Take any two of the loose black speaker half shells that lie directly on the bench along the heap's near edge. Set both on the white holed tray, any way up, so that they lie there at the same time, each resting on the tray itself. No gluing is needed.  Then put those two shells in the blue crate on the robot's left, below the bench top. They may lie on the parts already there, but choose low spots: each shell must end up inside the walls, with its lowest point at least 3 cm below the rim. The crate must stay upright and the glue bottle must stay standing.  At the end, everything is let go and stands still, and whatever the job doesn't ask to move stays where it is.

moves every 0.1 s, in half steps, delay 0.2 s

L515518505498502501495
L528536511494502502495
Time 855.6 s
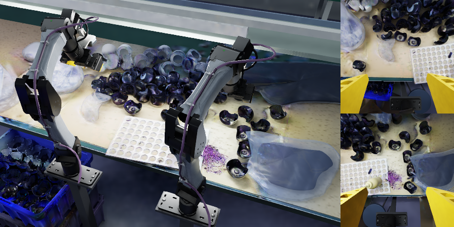C541 R554668466517588545594500466093 L423670511515588545595501467093

L540552517494502502492
L543552525495500504495
L541552530497498503492
L540550534500498504495
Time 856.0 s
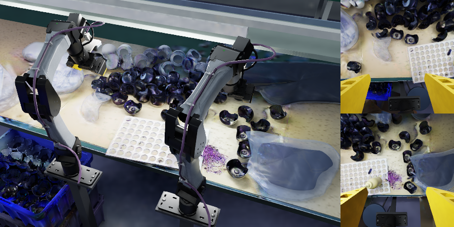C541 R554668466517588545594500466093 L428676511516590541593500464085

L540552532499498503492
L542550532499498503495
L542550533499498503492
L544552533498498505495
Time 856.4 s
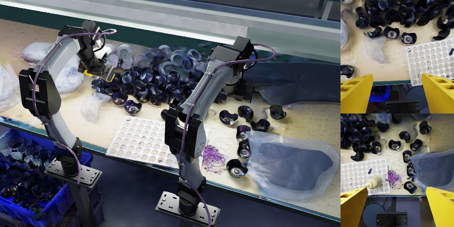C541 R554668466517588545594500466093 L435685514515592536592500461075

L543552531498498505493
L543554529497498503495
L540554528497498503492
L542554527497498503494
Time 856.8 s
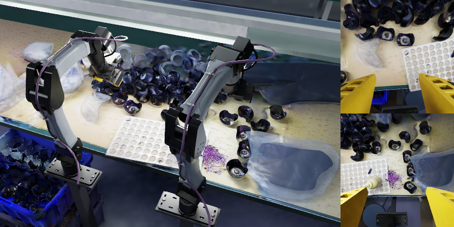C541 R554668466517588545594500466093 L442693518514593533591500460066

L544556526497498503492
L544558526497498503495
L543558525497498503493
L543558525498500505495
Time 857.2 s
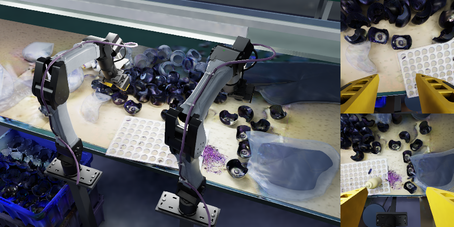C541 R554668466517588545594500466093 L449702521514595529591500458056

L543556525496500506492
L543558525496500506495
L543558525495500504493
L546552528497500503495
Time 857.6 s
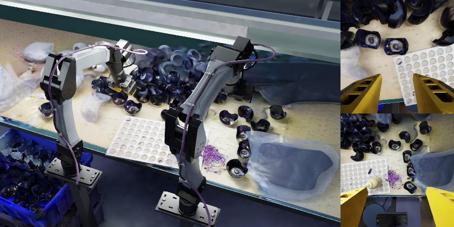C541 R554668466517588545594500466093 L456711524512596525590500456046

L545548530499500503493
L546546532500500500495
L541548530
L536552529504498499500
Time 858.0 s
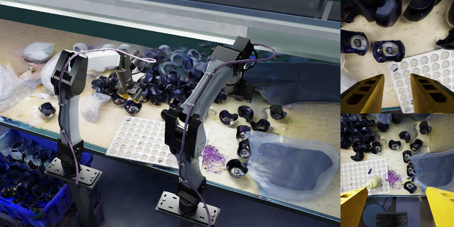C541 R554668466517588545594500466093 L462722526510598519589500455037

L527534522
L519538516
L513540512
L510548509
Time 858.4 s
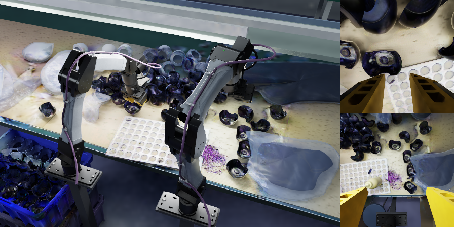C541 R554668466517588545594500466093 L466729529511597520589499455036

L504544500
L502540499
L503534501
L504534500
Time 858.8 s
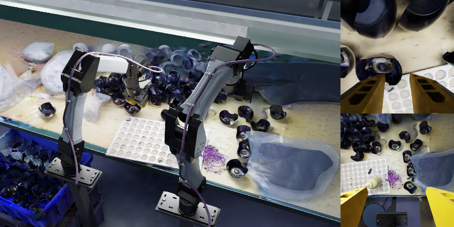C541 R554668466517588545594500466093 L467734531512597521589499455036

L502536499
L501534497
L501534497
L501534497
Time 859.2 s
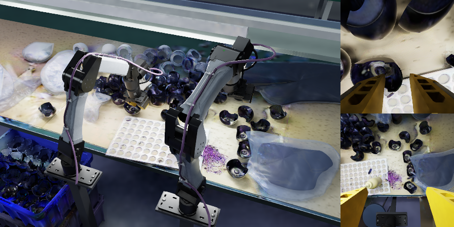C541 R554668466517588545594500466093 L468737531512597522589499455036

L500530496
L498524494
L498518494
L498516494498500505500
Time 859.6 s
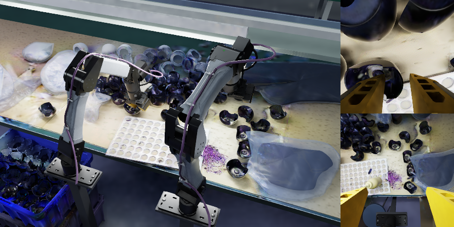C541 R554668466517588545594500466093 L468740532512597522589499455036

L497516492496500506500
L497516492496500506500
L497514492
L498506494
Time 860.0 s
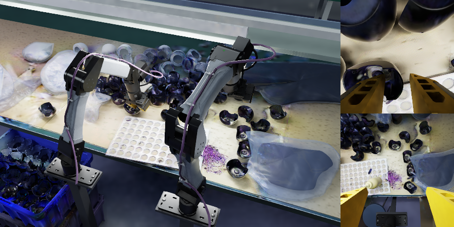C541 R554668466517588545594500466093 L468740532512597521589499455036

L497502497
hold
hold
hold
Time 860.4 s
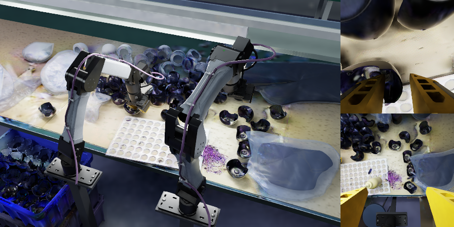C541 R554668466517588545594500466093 L468742531511597521589500455036

hold
L508500493498500501488
L518500491500500500488
L520498490500500500484
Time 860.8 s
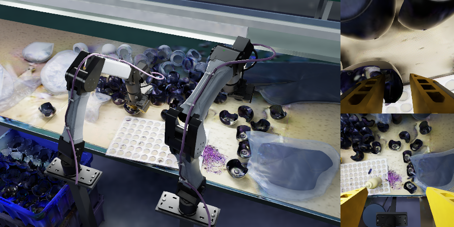C541 R554668466517588545594500466093 L468742531510597521589500455033

L517496494499500498490
L508496499499498498480
L503494503502498499485
L503496503499500498489
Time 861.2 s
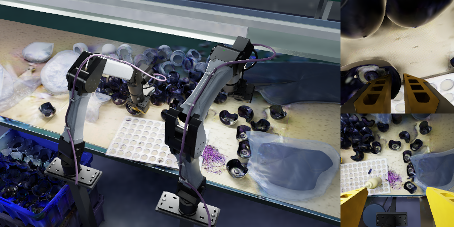C541 R554668466517588545594500466093 L470742530510597520589500455013

L503498501499500498490
L504498500499500498490
L504496500
L504494500
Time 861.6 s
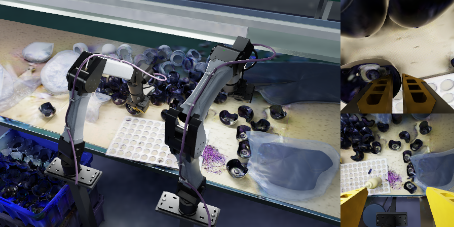C541 R554668466517588545594500466093 L470742530509597521590502456010

L505474492
L505454483
L504426464
L504400443
L502406425502498499492
L497424422504496500493
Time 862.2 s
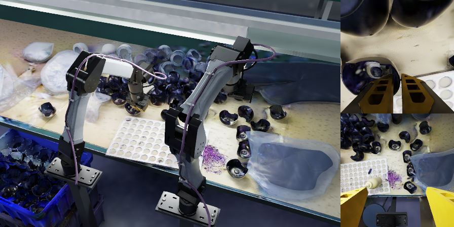C541 R554668466517588545594500466093 L470739528507598520590503456008

L488454421505492502493
L479478420503490508493
L476484424505488509493
L479480431509486507493
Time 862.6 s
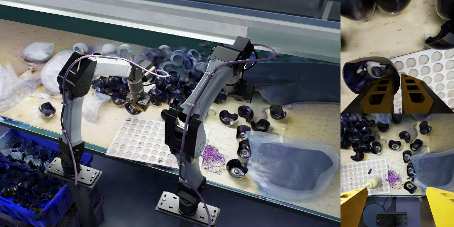C541 R554668466517588545594500466093 L472730516508598520590502456007

L480476435513486506493
L481474437513486506493
L479478437514486508493
L476480436514484508493
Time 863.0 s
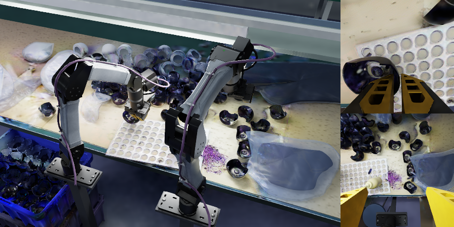C541 R554668466517588545594500466093 L471731503503598520591506459007

L474484437514484508493
L473486440511484507493
L475486460510486505493
L476498477510488505493
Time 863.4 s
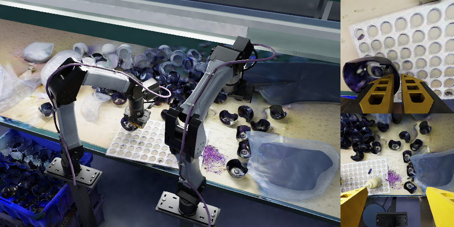C541 R554668466517588545594500466093 L470731492499598522592510462007

L478506487512490504493
L481512488511494502493
L487508494511496500493
L496504506511496496493
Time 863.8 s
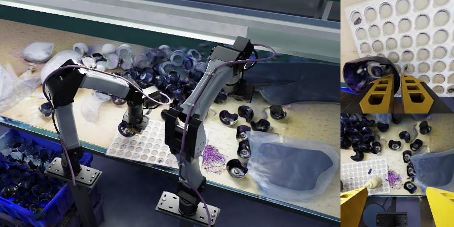C541 R554668466517588545594500466093 L468734486494597522593514466007

L500502511513496495493
L500504511513498495493
L499508509511500496493
L500508511510500498493
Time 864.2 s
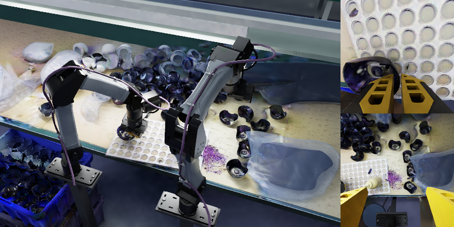C541 R554668466517588545594500466093 L467736484493597522594514468007

L500506511510500498493
L500504511510500498493
L496502508509500501493
L494502507507500502493
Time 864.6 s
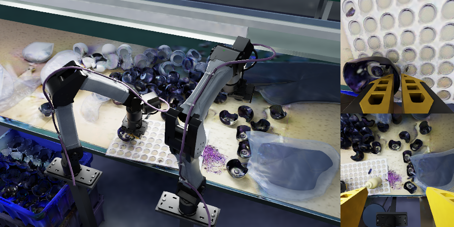C541 R554668466517588545594500466093 L467738485495597523594513468007

L495500508507500502493
L495500508507500502493
L494500507507500502493
L494498507507500502493
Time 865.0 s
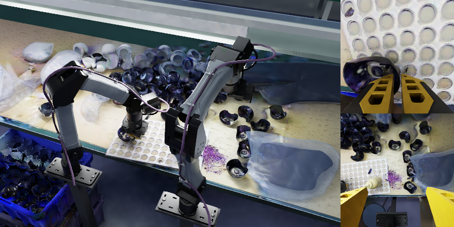C541 R554668466517588545594500466093 L467738485495597524594512468007

L496498506
L500496504
L501496502
L502496499
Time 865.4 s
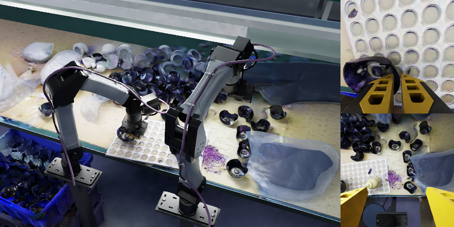C541 R554668466517588545594500466093 L466739486494596526594515468007

L502496499
L502496499
L500496500
L500496500
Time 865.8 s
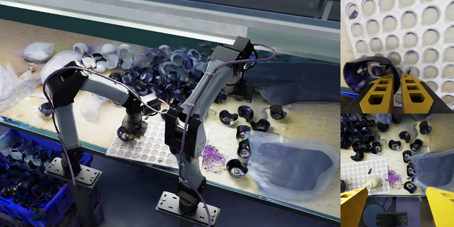C541 R554668466517588545594500466093 L467739486494596527594515468007

L500496500
L500496500
hold
hold
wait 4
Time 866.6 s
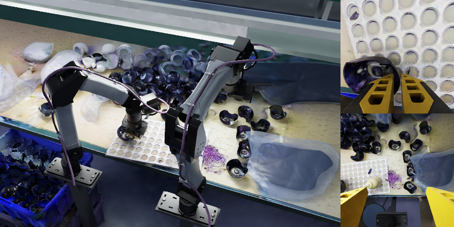C541 R554668466517588545594500466093 L467738486494596527594514468007

L500500500500500500527
L500500500500500500527
L500500500500500500520
hold
hold
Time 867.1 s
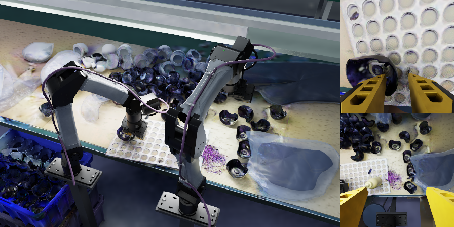C541 R554668466517588545594500466093 L467738486495596527594514468033

hold
L496458500497504499500
L491416503496510495500
L485414523496514495500
L486432543493516494500
L477472553489516500500
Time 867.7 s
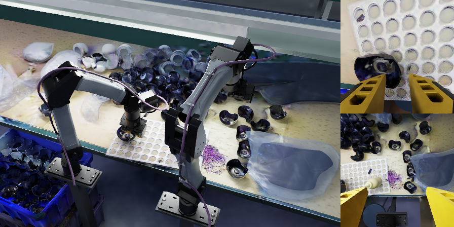C541 R554668466517588545594500466093 L466732486497596528594513467033

L477496553486518503500
L487498556487520500500
L494500560489522498500
L498502563490522497500
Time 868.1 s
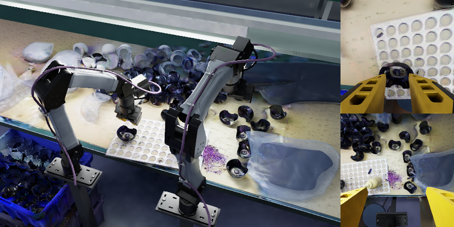C541 R554668466517588545594500466093 L461726496499596528593511466033

L500504564490522495500
L502502568491522493500
L504500573493522492500
L504502575494520489500
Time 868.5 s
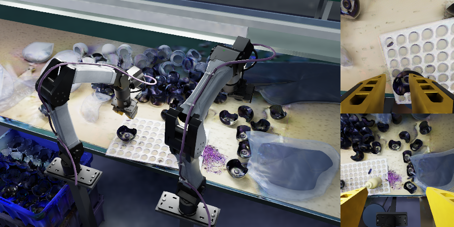C541 R554668466517588545594500466093 L456725505499597525591511461033

L507502576496520489500
L507502576496520489500
L506502579496522489500
L506502579496522489500
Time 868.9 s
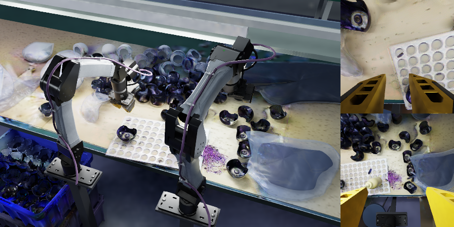C541 R554668466517588545594500466093 L453725515501597523590510457033

L503502578496520489500
L503504576496520489500
L500506575493520488500
L499512571493520488500
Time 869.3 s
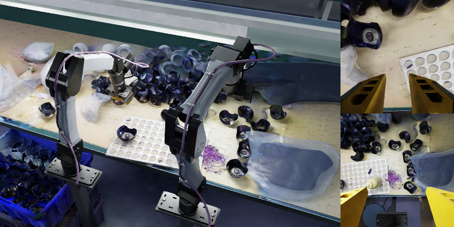C541 R554668466517588545594500466093 L450724527504597523588508453033

L498516569491520488500
L500534558492518490500
L504550552490518491500
L511564534493514492500
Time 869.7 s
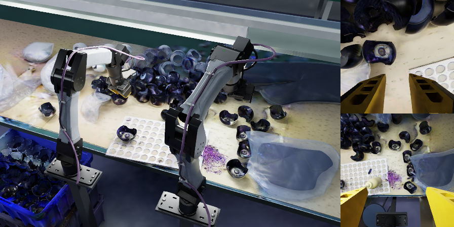C541 R554668466517588545594500466093 L448724539508597524586506449033

L517562528495512491500
L520554525498510490500
L518542521498508490500
L516546515497508491500
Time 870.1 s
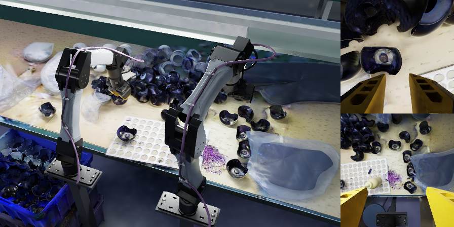C541 R554668466517588545594500466093 L447731543508598520584504446033

L514550510495506491500
L514552508495506491500
L513552506495506491500
L513550506495506491500
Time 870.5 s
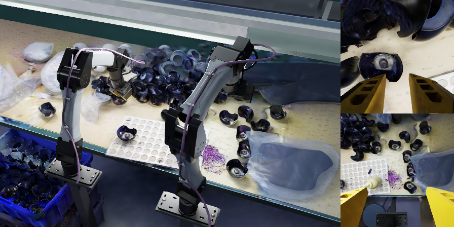C541 R554668466517588545594500466093 L448734544509597521583505445033

L514548508495506491500
L514548508495506491500
L513542506495506491500
L512538504495506491500
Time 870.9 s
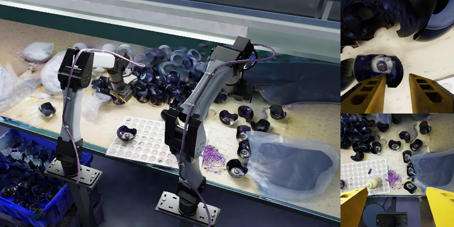C541 R554668466517588545594500466093 L448737545509597521583505445033

L512532504495506491500
L511532502493506492500
L511532502493506492500
L511532500493506492500
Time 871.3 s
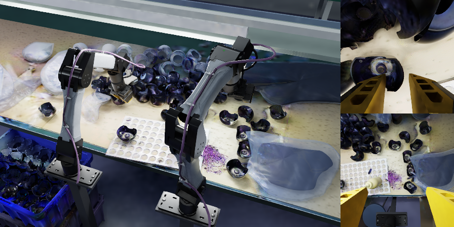C541 R554668466517588545594500466093 L448738545509597522583505445033

L509526501495504493500
L506510504498502494500
L503502503
hold
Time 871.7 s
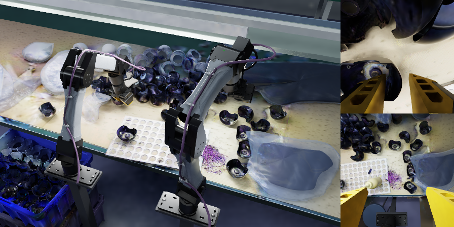C541 R554668466517588545594500466093 L449742545512598519582501443033

hold
hold
hold
L507500495501500502490
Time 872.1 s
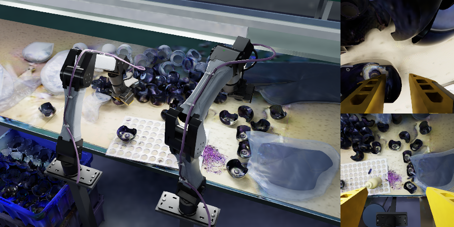C541 R554668466517588545594500466093 L450742545514597519582499443033

L514500491501500502490
L514500491501500502485
L511500490501500502491
L511500490501500502480
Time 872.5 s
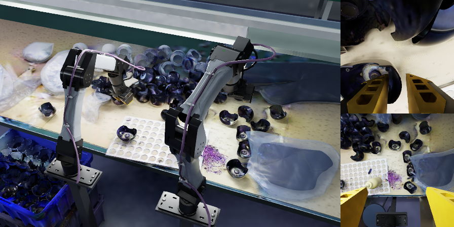C541 R554668466517588545594500466093 L450742545514597519582499443022

L509498490501500502485
L511500490498500501490
L513502489498500501491
L513502489498500501491
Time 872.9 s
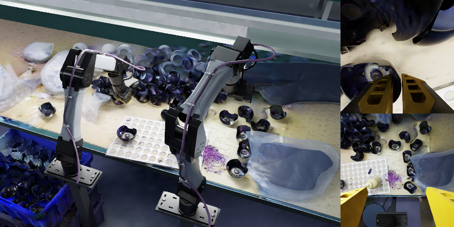C541 R554668466517588545594500466093 L449741545513597520582501443009

L513502489
L513500489
L513498489
L518476480
L526454471
L538424454498498501492
L551398436
L555398429501492502492
L548408435507484502492
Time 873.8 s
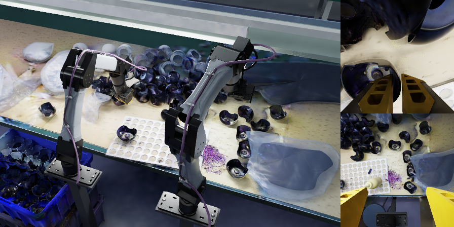C541 R555668466517588545594500466093 L452740542512598518582501442009

L541434438508478505492
L533460432508476510492
L526476426505474513492
L523476430507474514492
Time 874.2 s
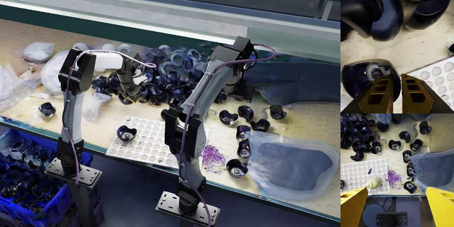C541 R555668466517588545594500466093 L463731533513597519583499444008

L523470436511472513492
L522466439513472512492
L522466439515472512492
L519468437515472512492
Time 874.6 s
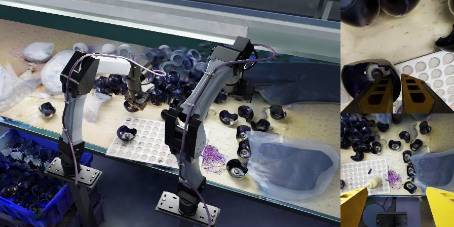C541 R555668466517588545594500466093 L470732522507598518587503450008

L519472437515472512492
L515472441515472512492
L502472461514476510492
L492486473512478510492
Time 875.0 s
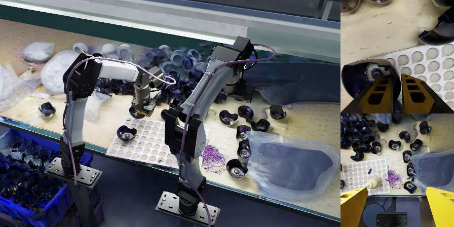C541 R555668466517588545594500466093 L477733511502598521590507457008

L487496481512482508492
L486504484512484510492
L490506485512488508492
L493504494511492507492
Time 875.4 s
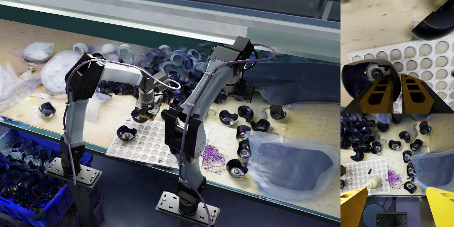C541 R555668466517588545594500466093 L479734506499598522593509464008

L492506501511492507492
L491508505511494507492
L491512505511494507492
L491516503511496507492
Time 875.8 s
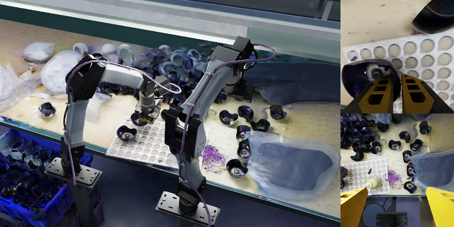C541 R555668466517588545594500466093 L479735504497598522593510466008

L491514503511496507492
L493508505511496507492
L494500507511496507492
L493496505511496507492
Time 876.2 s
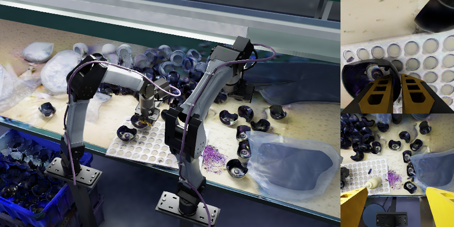C541 R555668466517588545594500466093 L479738504497598522594510466008

L491494503509496507492
L491494503509498507492
L491494503509498507492
L492496501509498507492
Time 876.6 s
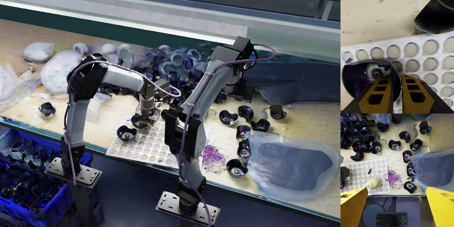C541 R555668466517588545594500466093 L479739504497597523594510467008

L492496501506498504492
L494496500
L497496503
L499494503
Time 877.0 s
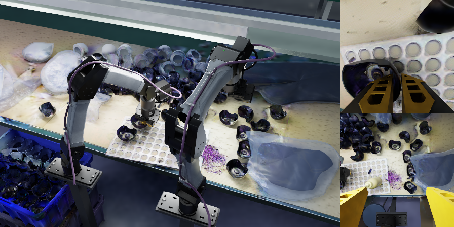C541 R555668466517588545594500466093 L479739505494596526594514468008

L501496502
L501496502
L503496501
L500496500
L500496500
L500496500
L503496501
L502494499
L502494499500500500526
L502496499500500500526
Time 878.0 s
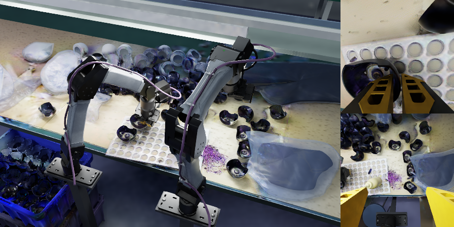C541 R555668466517588545594500466093 L478739505494596526594515468008

L503496501501500497520
L503494503
L503496501
hold
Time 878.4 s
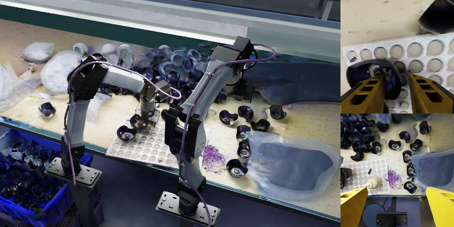C541 R555668466517588545594500466093 L478739505494596526594515468033

L499456492498498494500
L494412483497496491500
L484406468495494487500
L477418451493494486500
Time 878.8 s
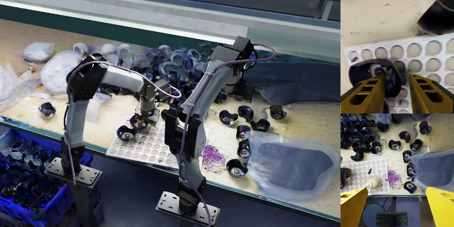C541 R555668466517588545594500466093 L478736505495596527594514468034

L467460435488496492500
L457496424484496497500
L454518417483498500500
L457520420484498497500
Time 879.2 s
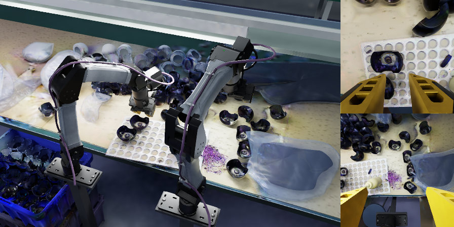C541 R555668466517588545594500466093 L475722501504595530596505472034

L468530431487498494500
L477542443489496493500
L489558459490498495500
L504558477492498495500
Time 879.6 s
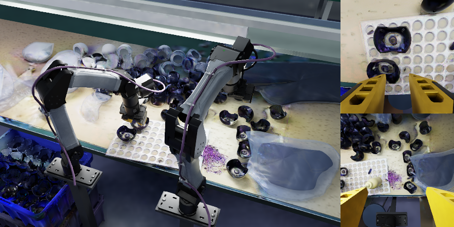C541 R555668466517588545594500466093 L467724490504596526596504473034

L515548490495500493500
L520534497497500492500
L518534496496502495500
L514538493495502498500
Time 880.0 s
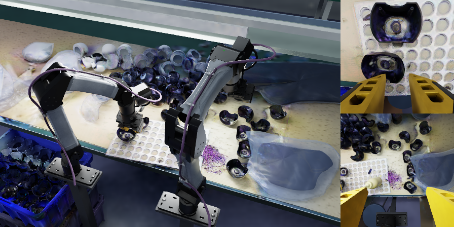C541 R555668466517588545594500466093 L465731486504597525597503474034

L512540491494502500500
L509542490492502501500
L509542490492502501500
L507542491492502501500
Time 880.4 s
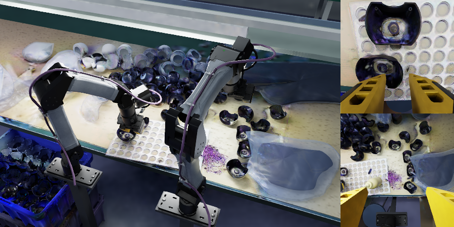C541 R555668466517588545594500466093 L466733487506596526597501474034

L507540491492502501500
L507534491492502501500
L507528489492502503500
L507526489492502503500
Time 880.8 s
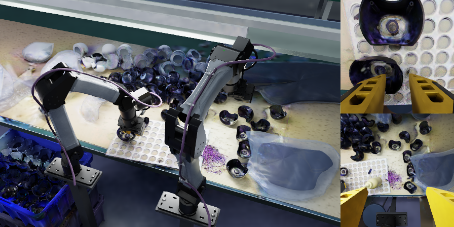C541 R555668466517588545594500466093 L466736487506596526597501474034

L504524488492502503500
L504524488492502503500
L504524488492502503500
L502520489492502503500
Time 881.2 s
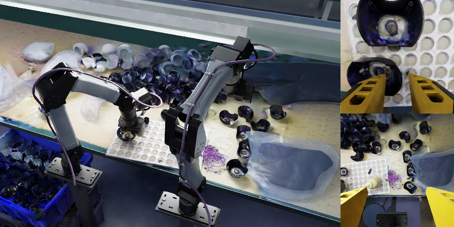C541 R555668466517588545594500466093 L466737487506596526597501474034

L501512491
L502504495
hold
hold
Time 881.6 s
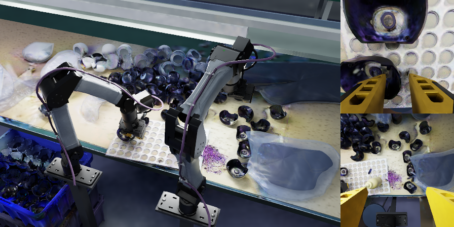C541 R555668466517588545594500466093 L467739486505597523596501474034

hold
hold
L500500500500500500490
L504500500500500500490
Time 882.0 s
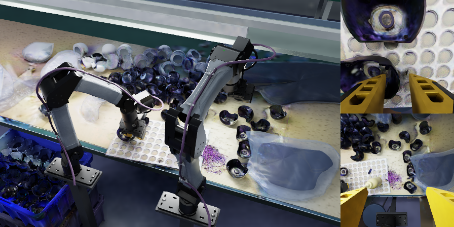C541 R555668466517588545594500466093 L467739486505597523596501473034

L504500500500500500470
L504500500500500500475
L504496499500500500491
L503496497497500499492
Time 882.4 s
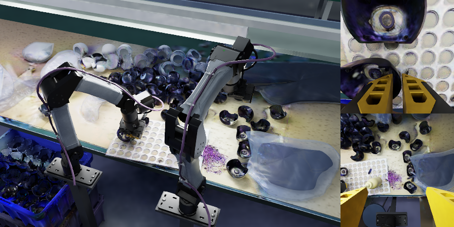C541 R555668466517588545594500466093 L467739486505597523596502473010

L478458499497500499492
L455420500
L429420503
L412432511
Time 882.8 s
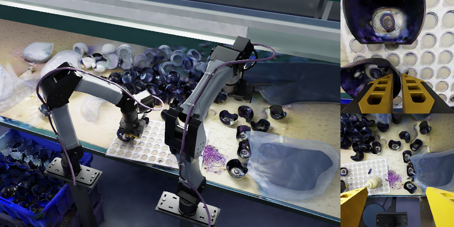C541 R555668466517588545594500466093 L466738486505597523596501474009

L402458513
L419484500498508507493
L418494496496510508493
L417490501498512505493
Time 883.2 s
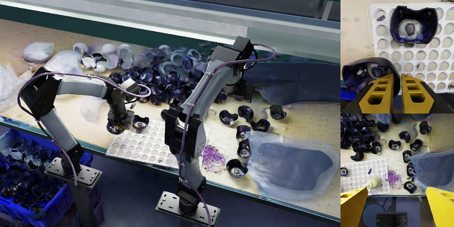C541 R555668466517588545594500466093 L455729489508597524597498477008

L405488508499510503493
L425486504501510502493
L430488500501514502493
L426492502499514503493
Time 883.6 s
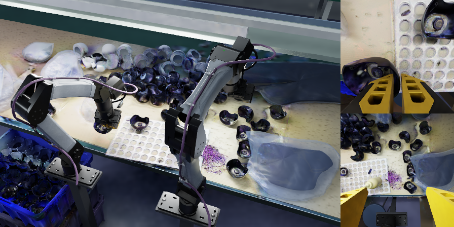C541 R555668466517588545594500466093 L442729490505597524598500478008

L410492504499512503493
L432490500501514502493
L435492496500516500493
L430492496500518500493
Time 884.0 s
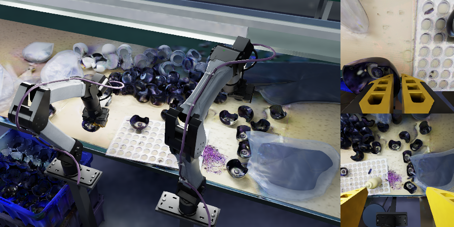C541 R555668466517588545594500466093 L429729492504597523598501479008

L415492500500514500493
L437492496500516500493
L442494492502518499493
L438494489501520497493
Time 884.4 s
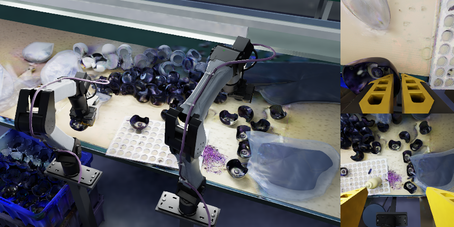C541 R555668466517588545594500466093 L416729494504597523598501480008

L421496489501516497493
L442496487501516497493
L448498485501520497493
L442500483501520497493
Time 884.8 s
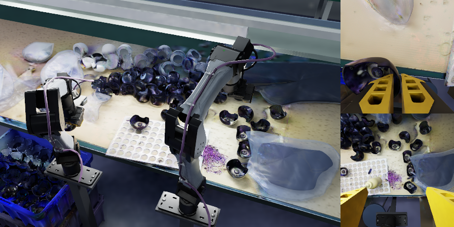C541 R555668466517588545594500466093 L404729493504597523598501480008

L427500480501516497493
L444498487501516497493
L446494488504518499493
L438492489508518499493
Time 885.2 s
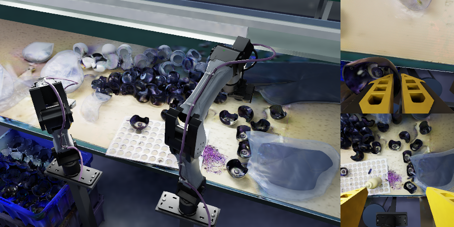C541 R555668466517588545594500466093 L393732490505598520598500479008

L422490484509514501493
L438488493509514501493
L440490493511518502493
L433492486511516502493
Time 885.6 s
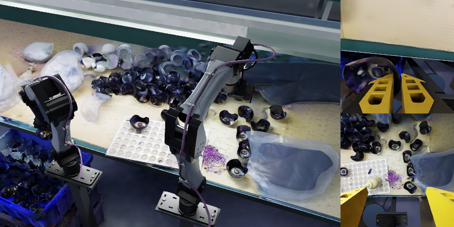C541 R555668466517588545594500466093 L383734485507598518598497478008

L417496477512512504493
L434492488510514505493
L436494488513516506493
L433496480513514506493
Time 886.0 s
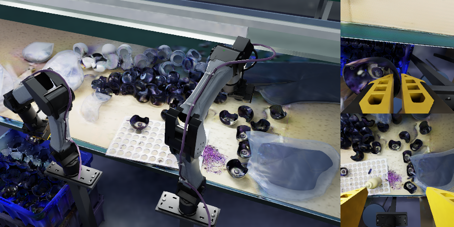C541 R555668466517588545594500466093 L373736480508598518597496477008

L420502468510510505493
L434498478508512505493
L435504481508514505493
L434512478508512505493
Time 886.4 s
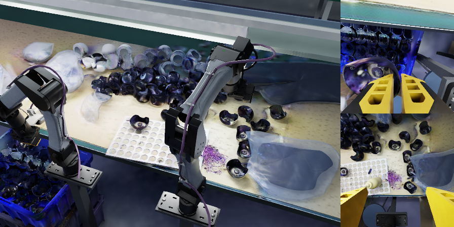C541 R555668466517588545594500466093 L364739474509598519597496476008

L424522466508508505493
L438514476508508505493
L441520479509510507493
L442530481509510507493
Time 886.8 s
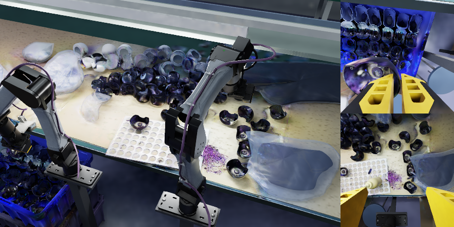C541 R555668466517588545594500466093 L355744469510598519597495474008

L435544473508508505493
L446534480508506505493
L448538485509508507493
L451546488507508508493
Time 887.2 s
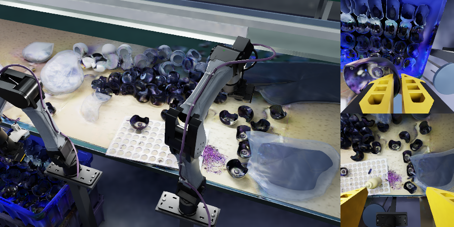C541 R555668466517588545594500466093 L349752464511597520596495473008

L450562486507506506493
L460548489507504506493
L462550490507504508493
L464556494507504508493
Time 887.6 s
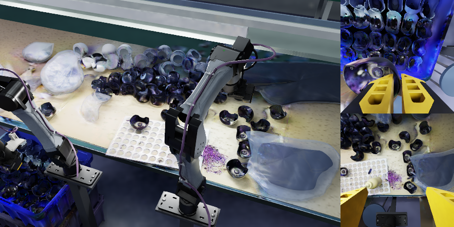C541 R555668466517588545594500466093 L344762462511597520596495471008

L466572494507502506493
L473558495506502504493
L471556498507502506493
L470560500507502508493
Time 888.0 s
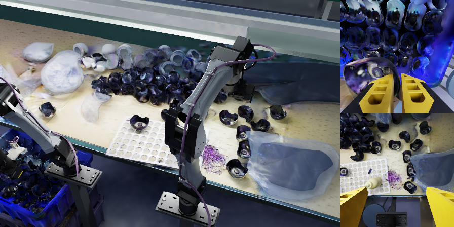C541 R555668466517588545594500466093 L342773460511597520595495471008

L474572499507502508493
L482560498507502506493
L481550501507502506493
L477540500507502506493
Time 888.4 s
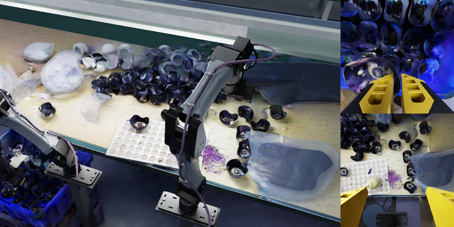C541 R555668466517588545594500466093 L341784460510597520595496470008

L479540501506502504493
L485534501505502502493
L487528500505502502493
L489522500505502502493
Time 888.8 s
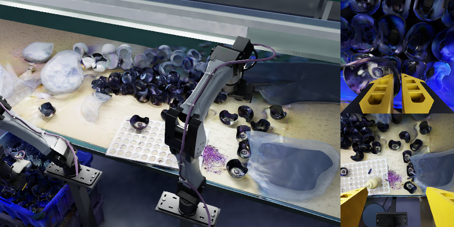C541 R555668466517588545594500466093 L340792460509597521595498470008

L489518500
L491516499
L491516499
L494518500
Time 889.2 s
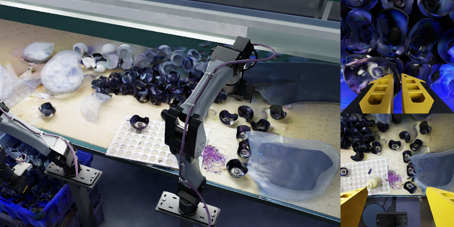C541 R555668466517588545594500466093 L340796460508598521595499470008

L494514500
L496508500
L496502500
L496500500
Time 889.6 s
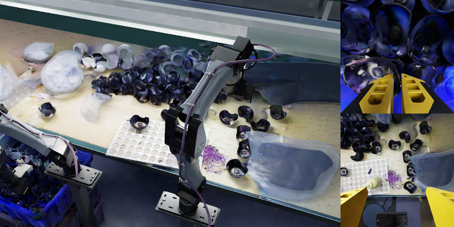C541 R555668466517588545594500466093 L339799460507598521595499470008

L496500500
hold
hold
L506500500
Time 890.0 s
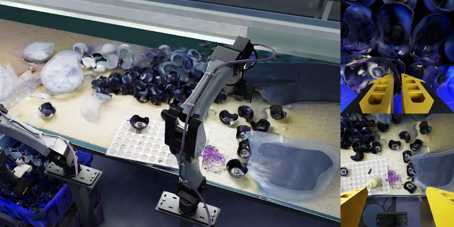C541 R555668466517588545594500466093 L338799460507597521595500469008

L507500502
L507500502
L506500500
L506498500
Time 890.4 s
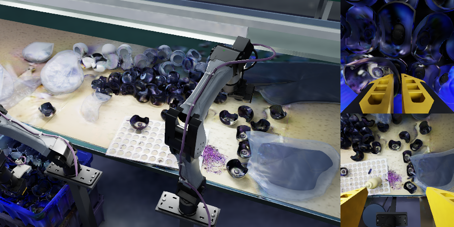C541 R555668466517588545594500466093 L338799460506597523595501469008

L506500500
L506500498
L504500499
hold
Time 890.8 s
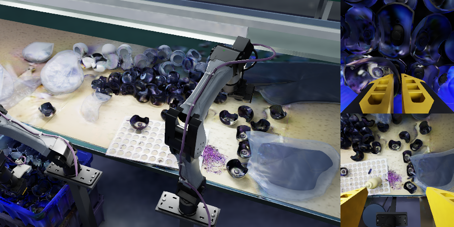C541 R555668466517588545594500466093 L338799460507597523595500469008

hold
hold
L500500500500498500527
L502500499500498500527
L500500500500498500520
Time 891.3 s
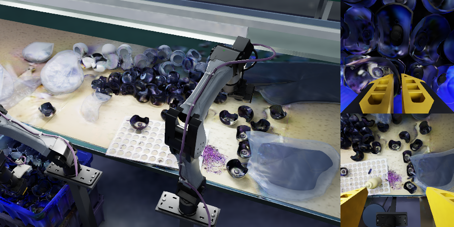C541 R555668466517588545594500466093 L339799460508597523595500469011

hold
hold
hold
L500452500
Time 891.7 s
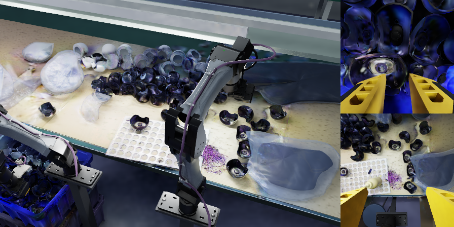C541 R555668466517588545594500466093 L339799460508597523595500469033

L500404500
L500358500
L485330501
L490328502
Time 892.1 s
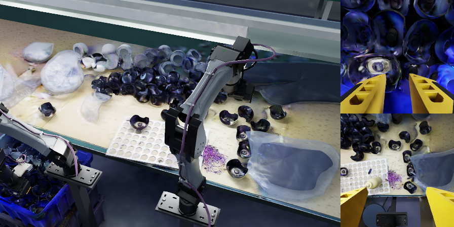C541 R555668466517588545594500466093 L341793460510597523595497469033

L513338501
L540346509498498490500
L551348517498498490500
L563352532500498494500
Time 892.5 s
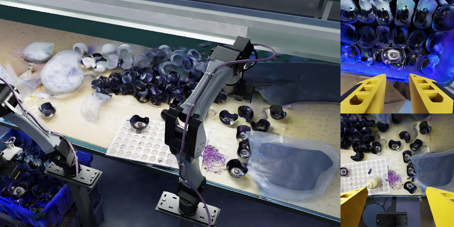C541 R555668466517588545594500466093 L337768460505597523595503469033

L572356546
L592374560
L612394565499496492500
L614424560498494490500
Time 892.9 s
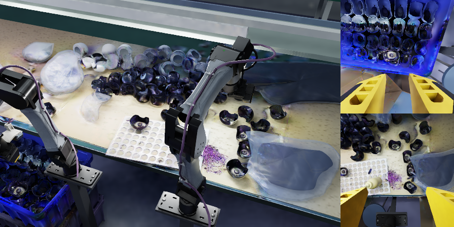C541 R555668466517588545594500466093 L343745465504597523595503470033

L604446551498492490500
L591460545498490494500
L565472531499490496500
L561472533500492500500
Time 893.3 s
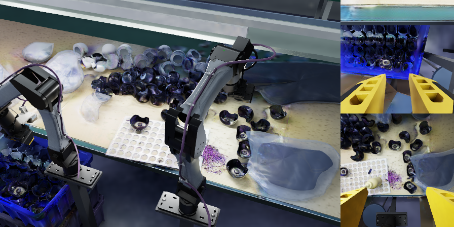C541 R555668466517588545594500466093 L359734475507597523595500468034

L563474537501492502500
L576472544501494502500
L559476533501494504500
L558478530501490504500
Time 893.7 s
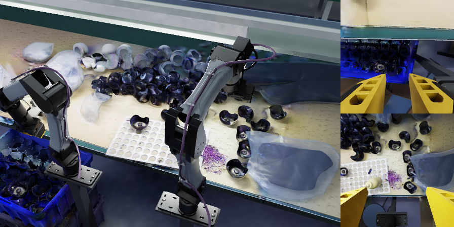C541 R555668466517588545594500466093 L369731481509597522595498469034

L562480530500490504500
L575478536500492504500
L554480525500490506500
L550484520499488509500
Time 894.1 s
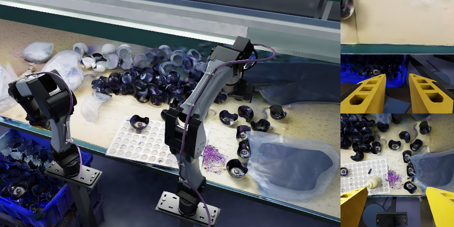C541 R555668466517588545594500466093 L381728487511597523595497468034

L556486520499488509500
L569484526500490511500
L547484519502488510500
L545486517502486510500
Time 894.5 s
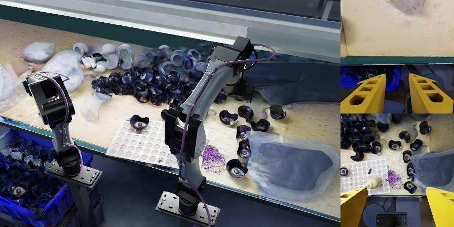C541 R555668466517588545594500466093 L393726492512597521594495467034

L552486519504486511500
L567484524504490511500
L547484523509488512500
L543484523509484512500
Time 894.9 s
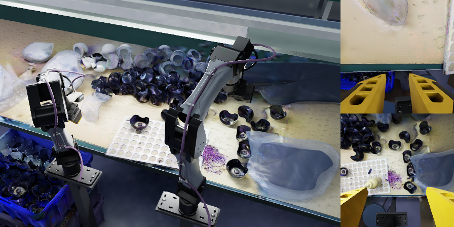C541 R555668466517588545594500466093 L405725494513597519594494467034

L551484528511484513500
L568482533513488512500
L547480536516488509500
L545480541518484508500
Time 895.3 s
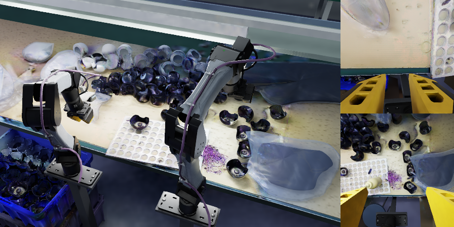C541 R555668466517588545594500466093 L416725494511598515594494467034

L556476547520486508500
L576474551522490507500
L560474552524488506500
L560474552525486504500
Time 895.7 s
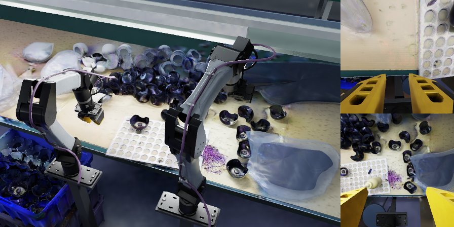C541 R555668466517588545594500466093 L427726493509599511595495468034

L567474554525486504500
L586474553524490502500
L569474553526490501500
L571474553525488499500
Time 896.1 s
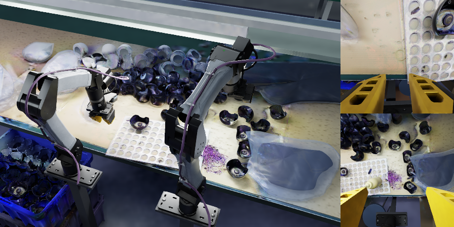C541 R555668466517588545594500466093 L437726494507599511595497469034

L576474551525488499500
L593474551525492499500
L578474548525492497500
L578474548526490497500
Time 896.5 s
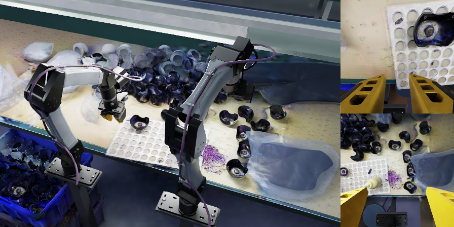C541 R555668466517588545594500466093 L448726496505599511595498470034

L581474547525490497500
L598474547525492497500
L580476543524494495500
L577486542522492496500
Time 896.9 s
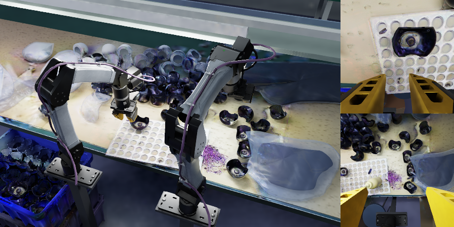C541 R555668466517588545594500466093 L460726498504599512596499471034

L579496541522492496500
L592502541522494496500
L571516537522496496500
L550520537523496494500
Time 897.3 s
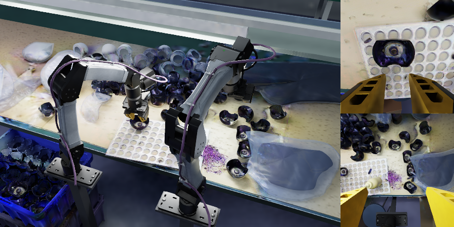C541 R555668466517588545594500466093 L471728499503599512596500472034

L534520539523496494500
L526516535523496494500
L521518528522498496500
L516518526520498497500
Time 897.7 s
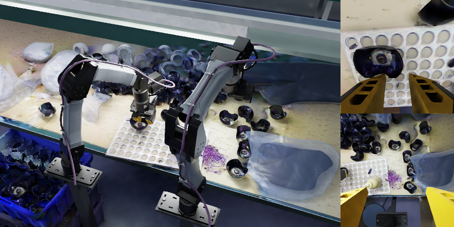C541 R555668466517588545594500466093 L476733501504599513596500473034

L516516526520498497500
L516514526520500497500
L516512526520500497500
L516512526518500497500
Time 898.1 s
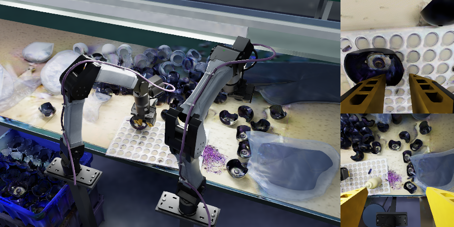C541 R555668466517588545594500466093 L477737501504599514597500474034

L516512526518500497500
L515508524518500497500
L513502523518500497500
L513496523518500497500
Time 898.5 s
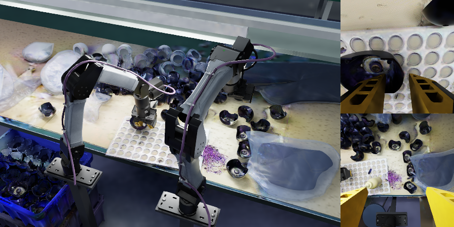C541 R555668466517588545594500466093 L477740501505599514597499474034

L513494523519500499500
L513494523519500499500
L513494523517500500500
L510494520515500499500
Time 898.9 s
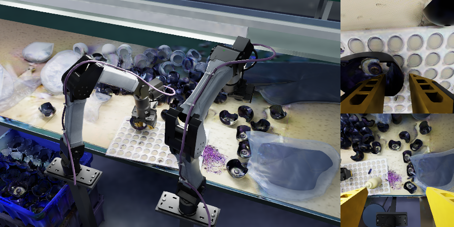C541 R555668466517588545594500466093 L477740502505599515597499474034

L506496515511498500500
L503496509508498499500
L501498504
hold
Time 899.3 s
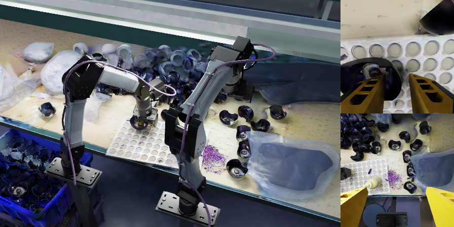C541 R555668466517588545594500466093 L479740504505598521597501474034

hold
hold
hold
L504498499497500499490
L508498497497500499490
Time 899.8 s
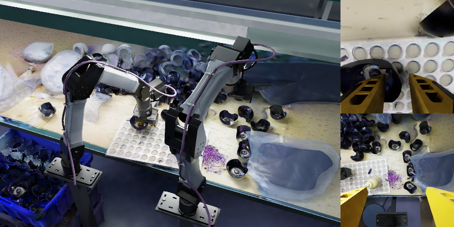C541 R555668466517588545594500466093 L479740504505597523597501474034

L508498497498500501470
L508498497500500500476
L508496497497502499491
L509496497497502497492
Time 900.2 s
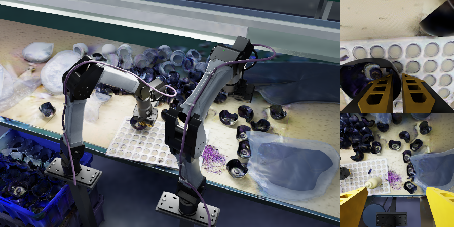C541 R555668466517588545594500466093 L479740504504597523597502475009

L485458495497502497492
L460420491
L434420488
L414432487496504495492
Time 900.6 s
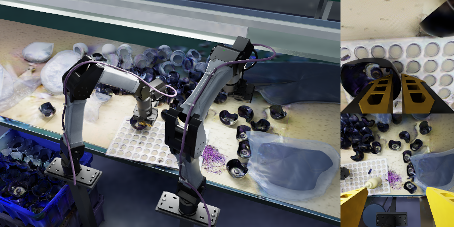C541 R555668466517588545594500466093 L478739504503597524597503475008

L400462484495504498492
L422488480490508502492
L428492480492510501492
L429488481492510496492
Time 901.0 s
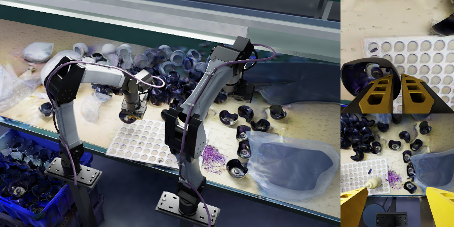C541 R555668466517588545594500466093 L466730504504596526597502477008

L417484484496508495492
L438480489497508492492
L442482487498510494492
L437488485496512495492
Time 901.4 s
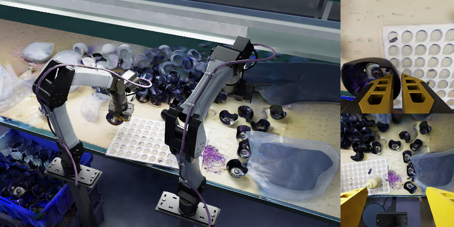C541 R555668466517588545594500466093 L453730502502597524597503477008

L419490483496510495492
L439488484496510495492
L441488484495512493492
L437490481495514493492
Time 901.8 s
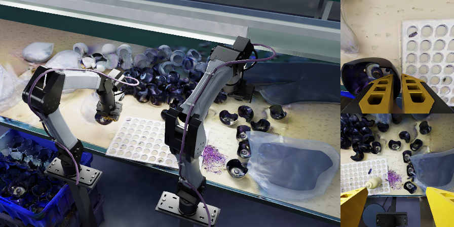C541 R555668466517588545594500466093 L441729502502597525598504478008

L420492479495512493492
L444490480498514494492
L447490479497516492492
L444494476495518493492
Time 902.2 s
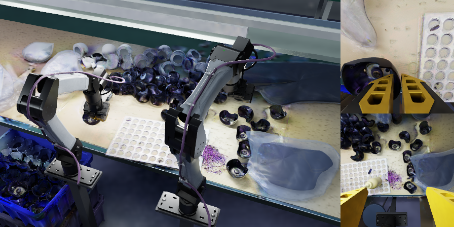C541 R555668466517588545594500466093 L428729501501597525598504479008

L427494476495514493492
L449492476497516492492
L454494472497518492492
L450496469498518490492
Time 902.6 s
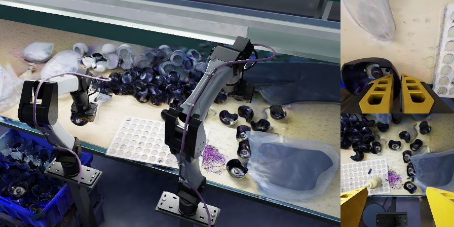C541 R555668466517588545594500466093 L416729500501597524598505479008

L436498464498514490492
L457496469500516489492
L464498466500520489492
L462500461502520489492
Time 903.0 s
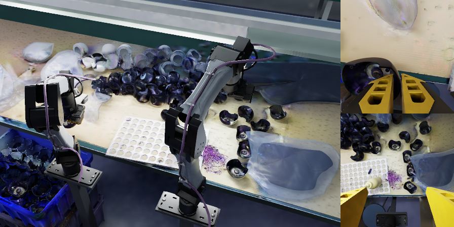C541 R555668466517588545594500466093 L403730496500597522598504480008

L447504456503516490492
L465500464503518490492
L473502463505520490492
L471504457505520490492
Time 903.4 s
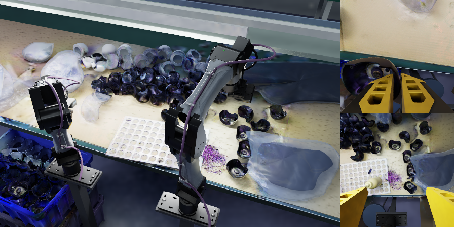C541 R555668466517588545594500466093 L392731491500598521598504480008

L460510444505516490492
L478508459505518490492
L486510456506520487492
L486516450506520487492
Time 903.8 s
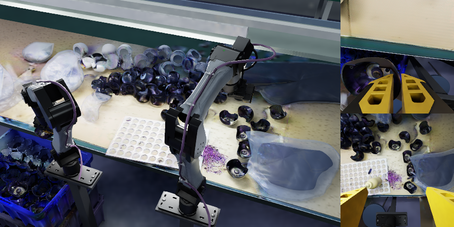C541 R555668466517588545594500466093 L382733483500598521598505479008

L477520438506516487492
L490516457506518487492
L492520462508520488492
L488528462511518490492
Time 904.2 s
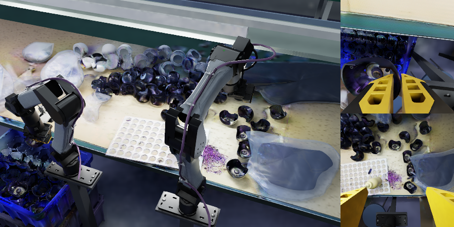C541 R555668466517588545594500466093 L375736474501598519598503478008

L479536450512514491493
L484526468513514495492
L482532479515516499492
L478544480515516499492
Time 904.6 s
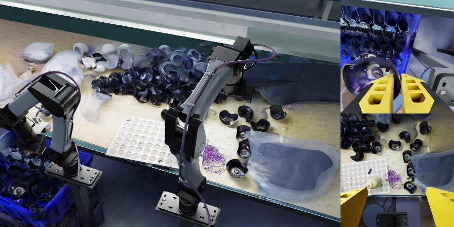C541 R555668466517588545594500466093 L372741464506598517597498477008

L476560470514512497493
L481544484515510499493
L479548491516510503493
L479556495515510505493
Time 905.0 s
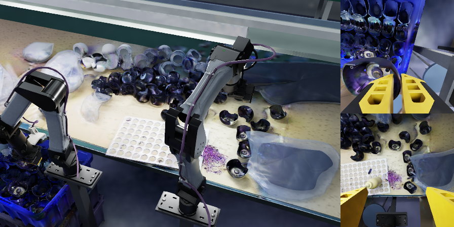C541 R555668466517588545594500466093 L368750457508598517597496474008

L483574489515508501493
L488556496513508501493
L482556503515506505493
L481562507514506508493
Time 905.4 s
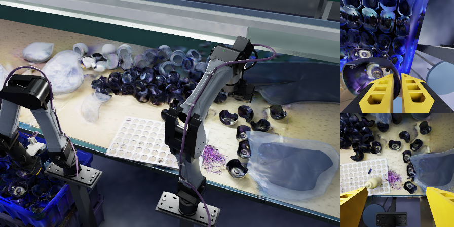C541 R555668466517588545594500466093 L366760453510598517596495472008

L489580504514504503493
L494560507514502503493
L488560509513502506493
L485564512514502508493
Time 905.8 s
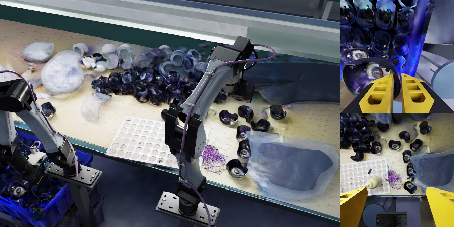C541 R555668466517588545594500466093 L365772452510598518595495471008

L492578514512502504493
L494562513512502504493
L483550513513502506493
L477542513514502508493
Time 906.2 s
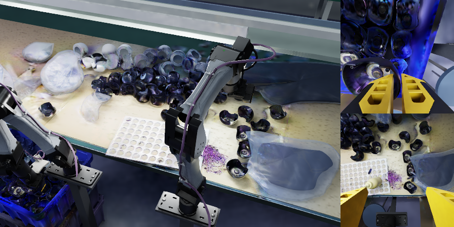C541 R555668466517588545594500466093 L366783452511598518595495470008

L481540513513502506493
L490534512512500504493
L492526514513500501493
L494522513513500500493
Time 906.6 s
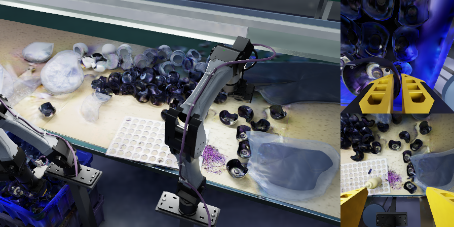C541 R555668466517588545594500466093 L365791452508598518595498470008

L494520513513500500493
L499518513512500498493
L503518514512500498493
L505516513512500498493
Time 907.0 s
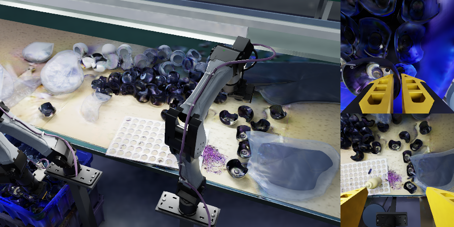C541 R555668466517588545594500466093 L363795452506598518595499470008

L505512513511500496493
L505506513513500495493
L503502514513500495493
L507502512513500495493
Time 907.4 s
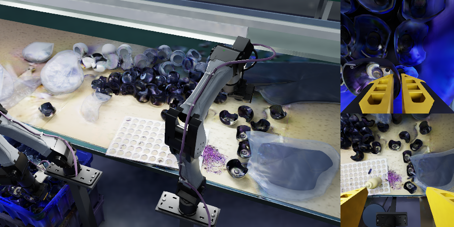C541 R555668466517588545594500466093 L363797452506598518595500470008

L509500514513500495493
L511500513513502495493
L509500512511502496493
L508500510509502495493
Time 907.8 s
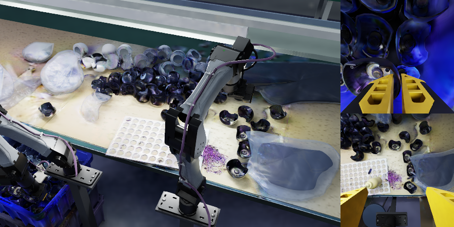C541 R555668466517588545594500466093 L363798452506598519595500470008

L507500508505500496493
L510498505
L511498502
L511498500
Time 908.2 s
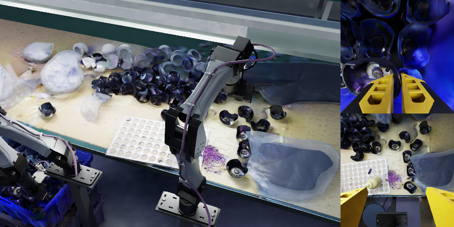C541 R555668466517588545594500466093 L362798453506597523595502470008

L508498499
L506500498
hold
hold
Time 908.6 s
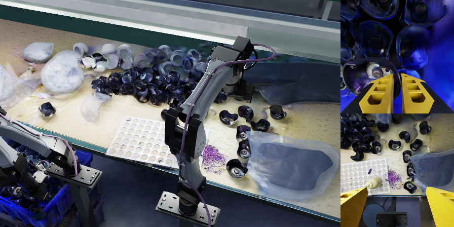C541 R555668466517588545594500466093 L363798453507597523595500470008

hold
L499500498500500500527
L497500499500500500527
L500500500500500500519
hold
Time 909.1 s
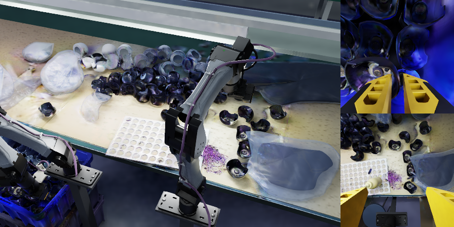C541 R555668466517588545594500466093 L363798453507597523595500470024

hold
hold
L497452499
L497404499
L494360500
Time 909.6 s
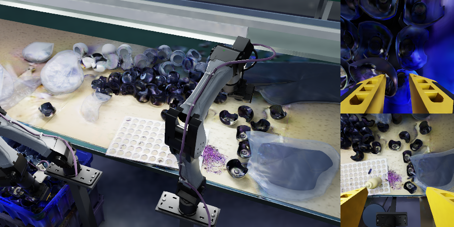C541 R555668466517588545594500466093 L364798453508597523595500470033

L493344498
L513348500
L530352500500500487500
L538402499500500483500
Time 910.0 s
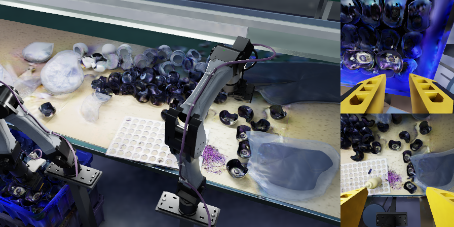C541 R555668466517588545594500466093 L359777453502597523595506470033

L532446499498500484500
L525484499499500485500
L513492500499500492500
L498492501
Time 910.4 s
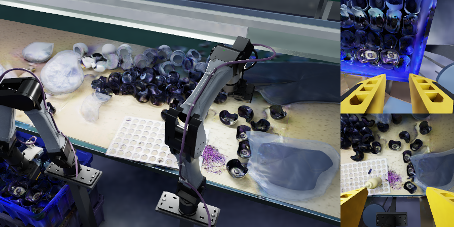C541 R555668466517588545594500466093 L363762453506597523595501470033

L493492498
L489494500
L489494500
L491496499
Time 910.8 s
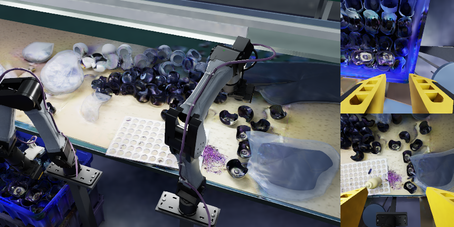C541 R555668466517588545594500466093 L365762453510597523595498470033

L494496500
L496498500
L496498500
L496498500
hold
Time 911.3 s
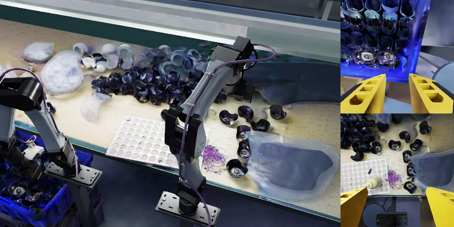C541 R555668466517588545594500466093 L364762453509597523595498470033

hold
hold
hold
hold
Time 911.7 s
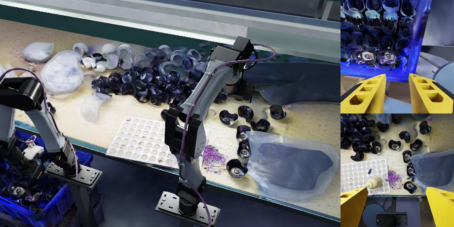C541 R555668466517588545594500466093 L364761453508597523595499470033

hold
hold
hold
hold
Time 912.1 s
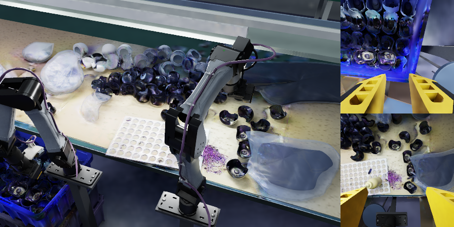C541 R555668466517588545594500466093 L364761453508597523595499470033

hold
hold
hold
hold
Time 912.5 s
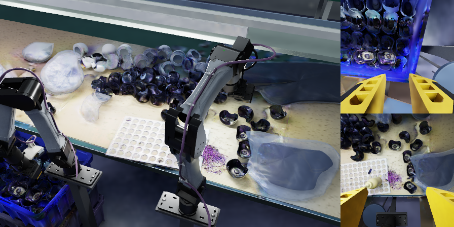C541 R555668466517588545594500466093 L364761453508597523595499470033

hold
hold
hold
hold
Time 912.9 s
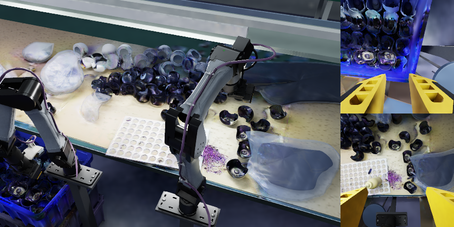C541 R555668466517588545594500466093 L364761453508597523595499470033

done
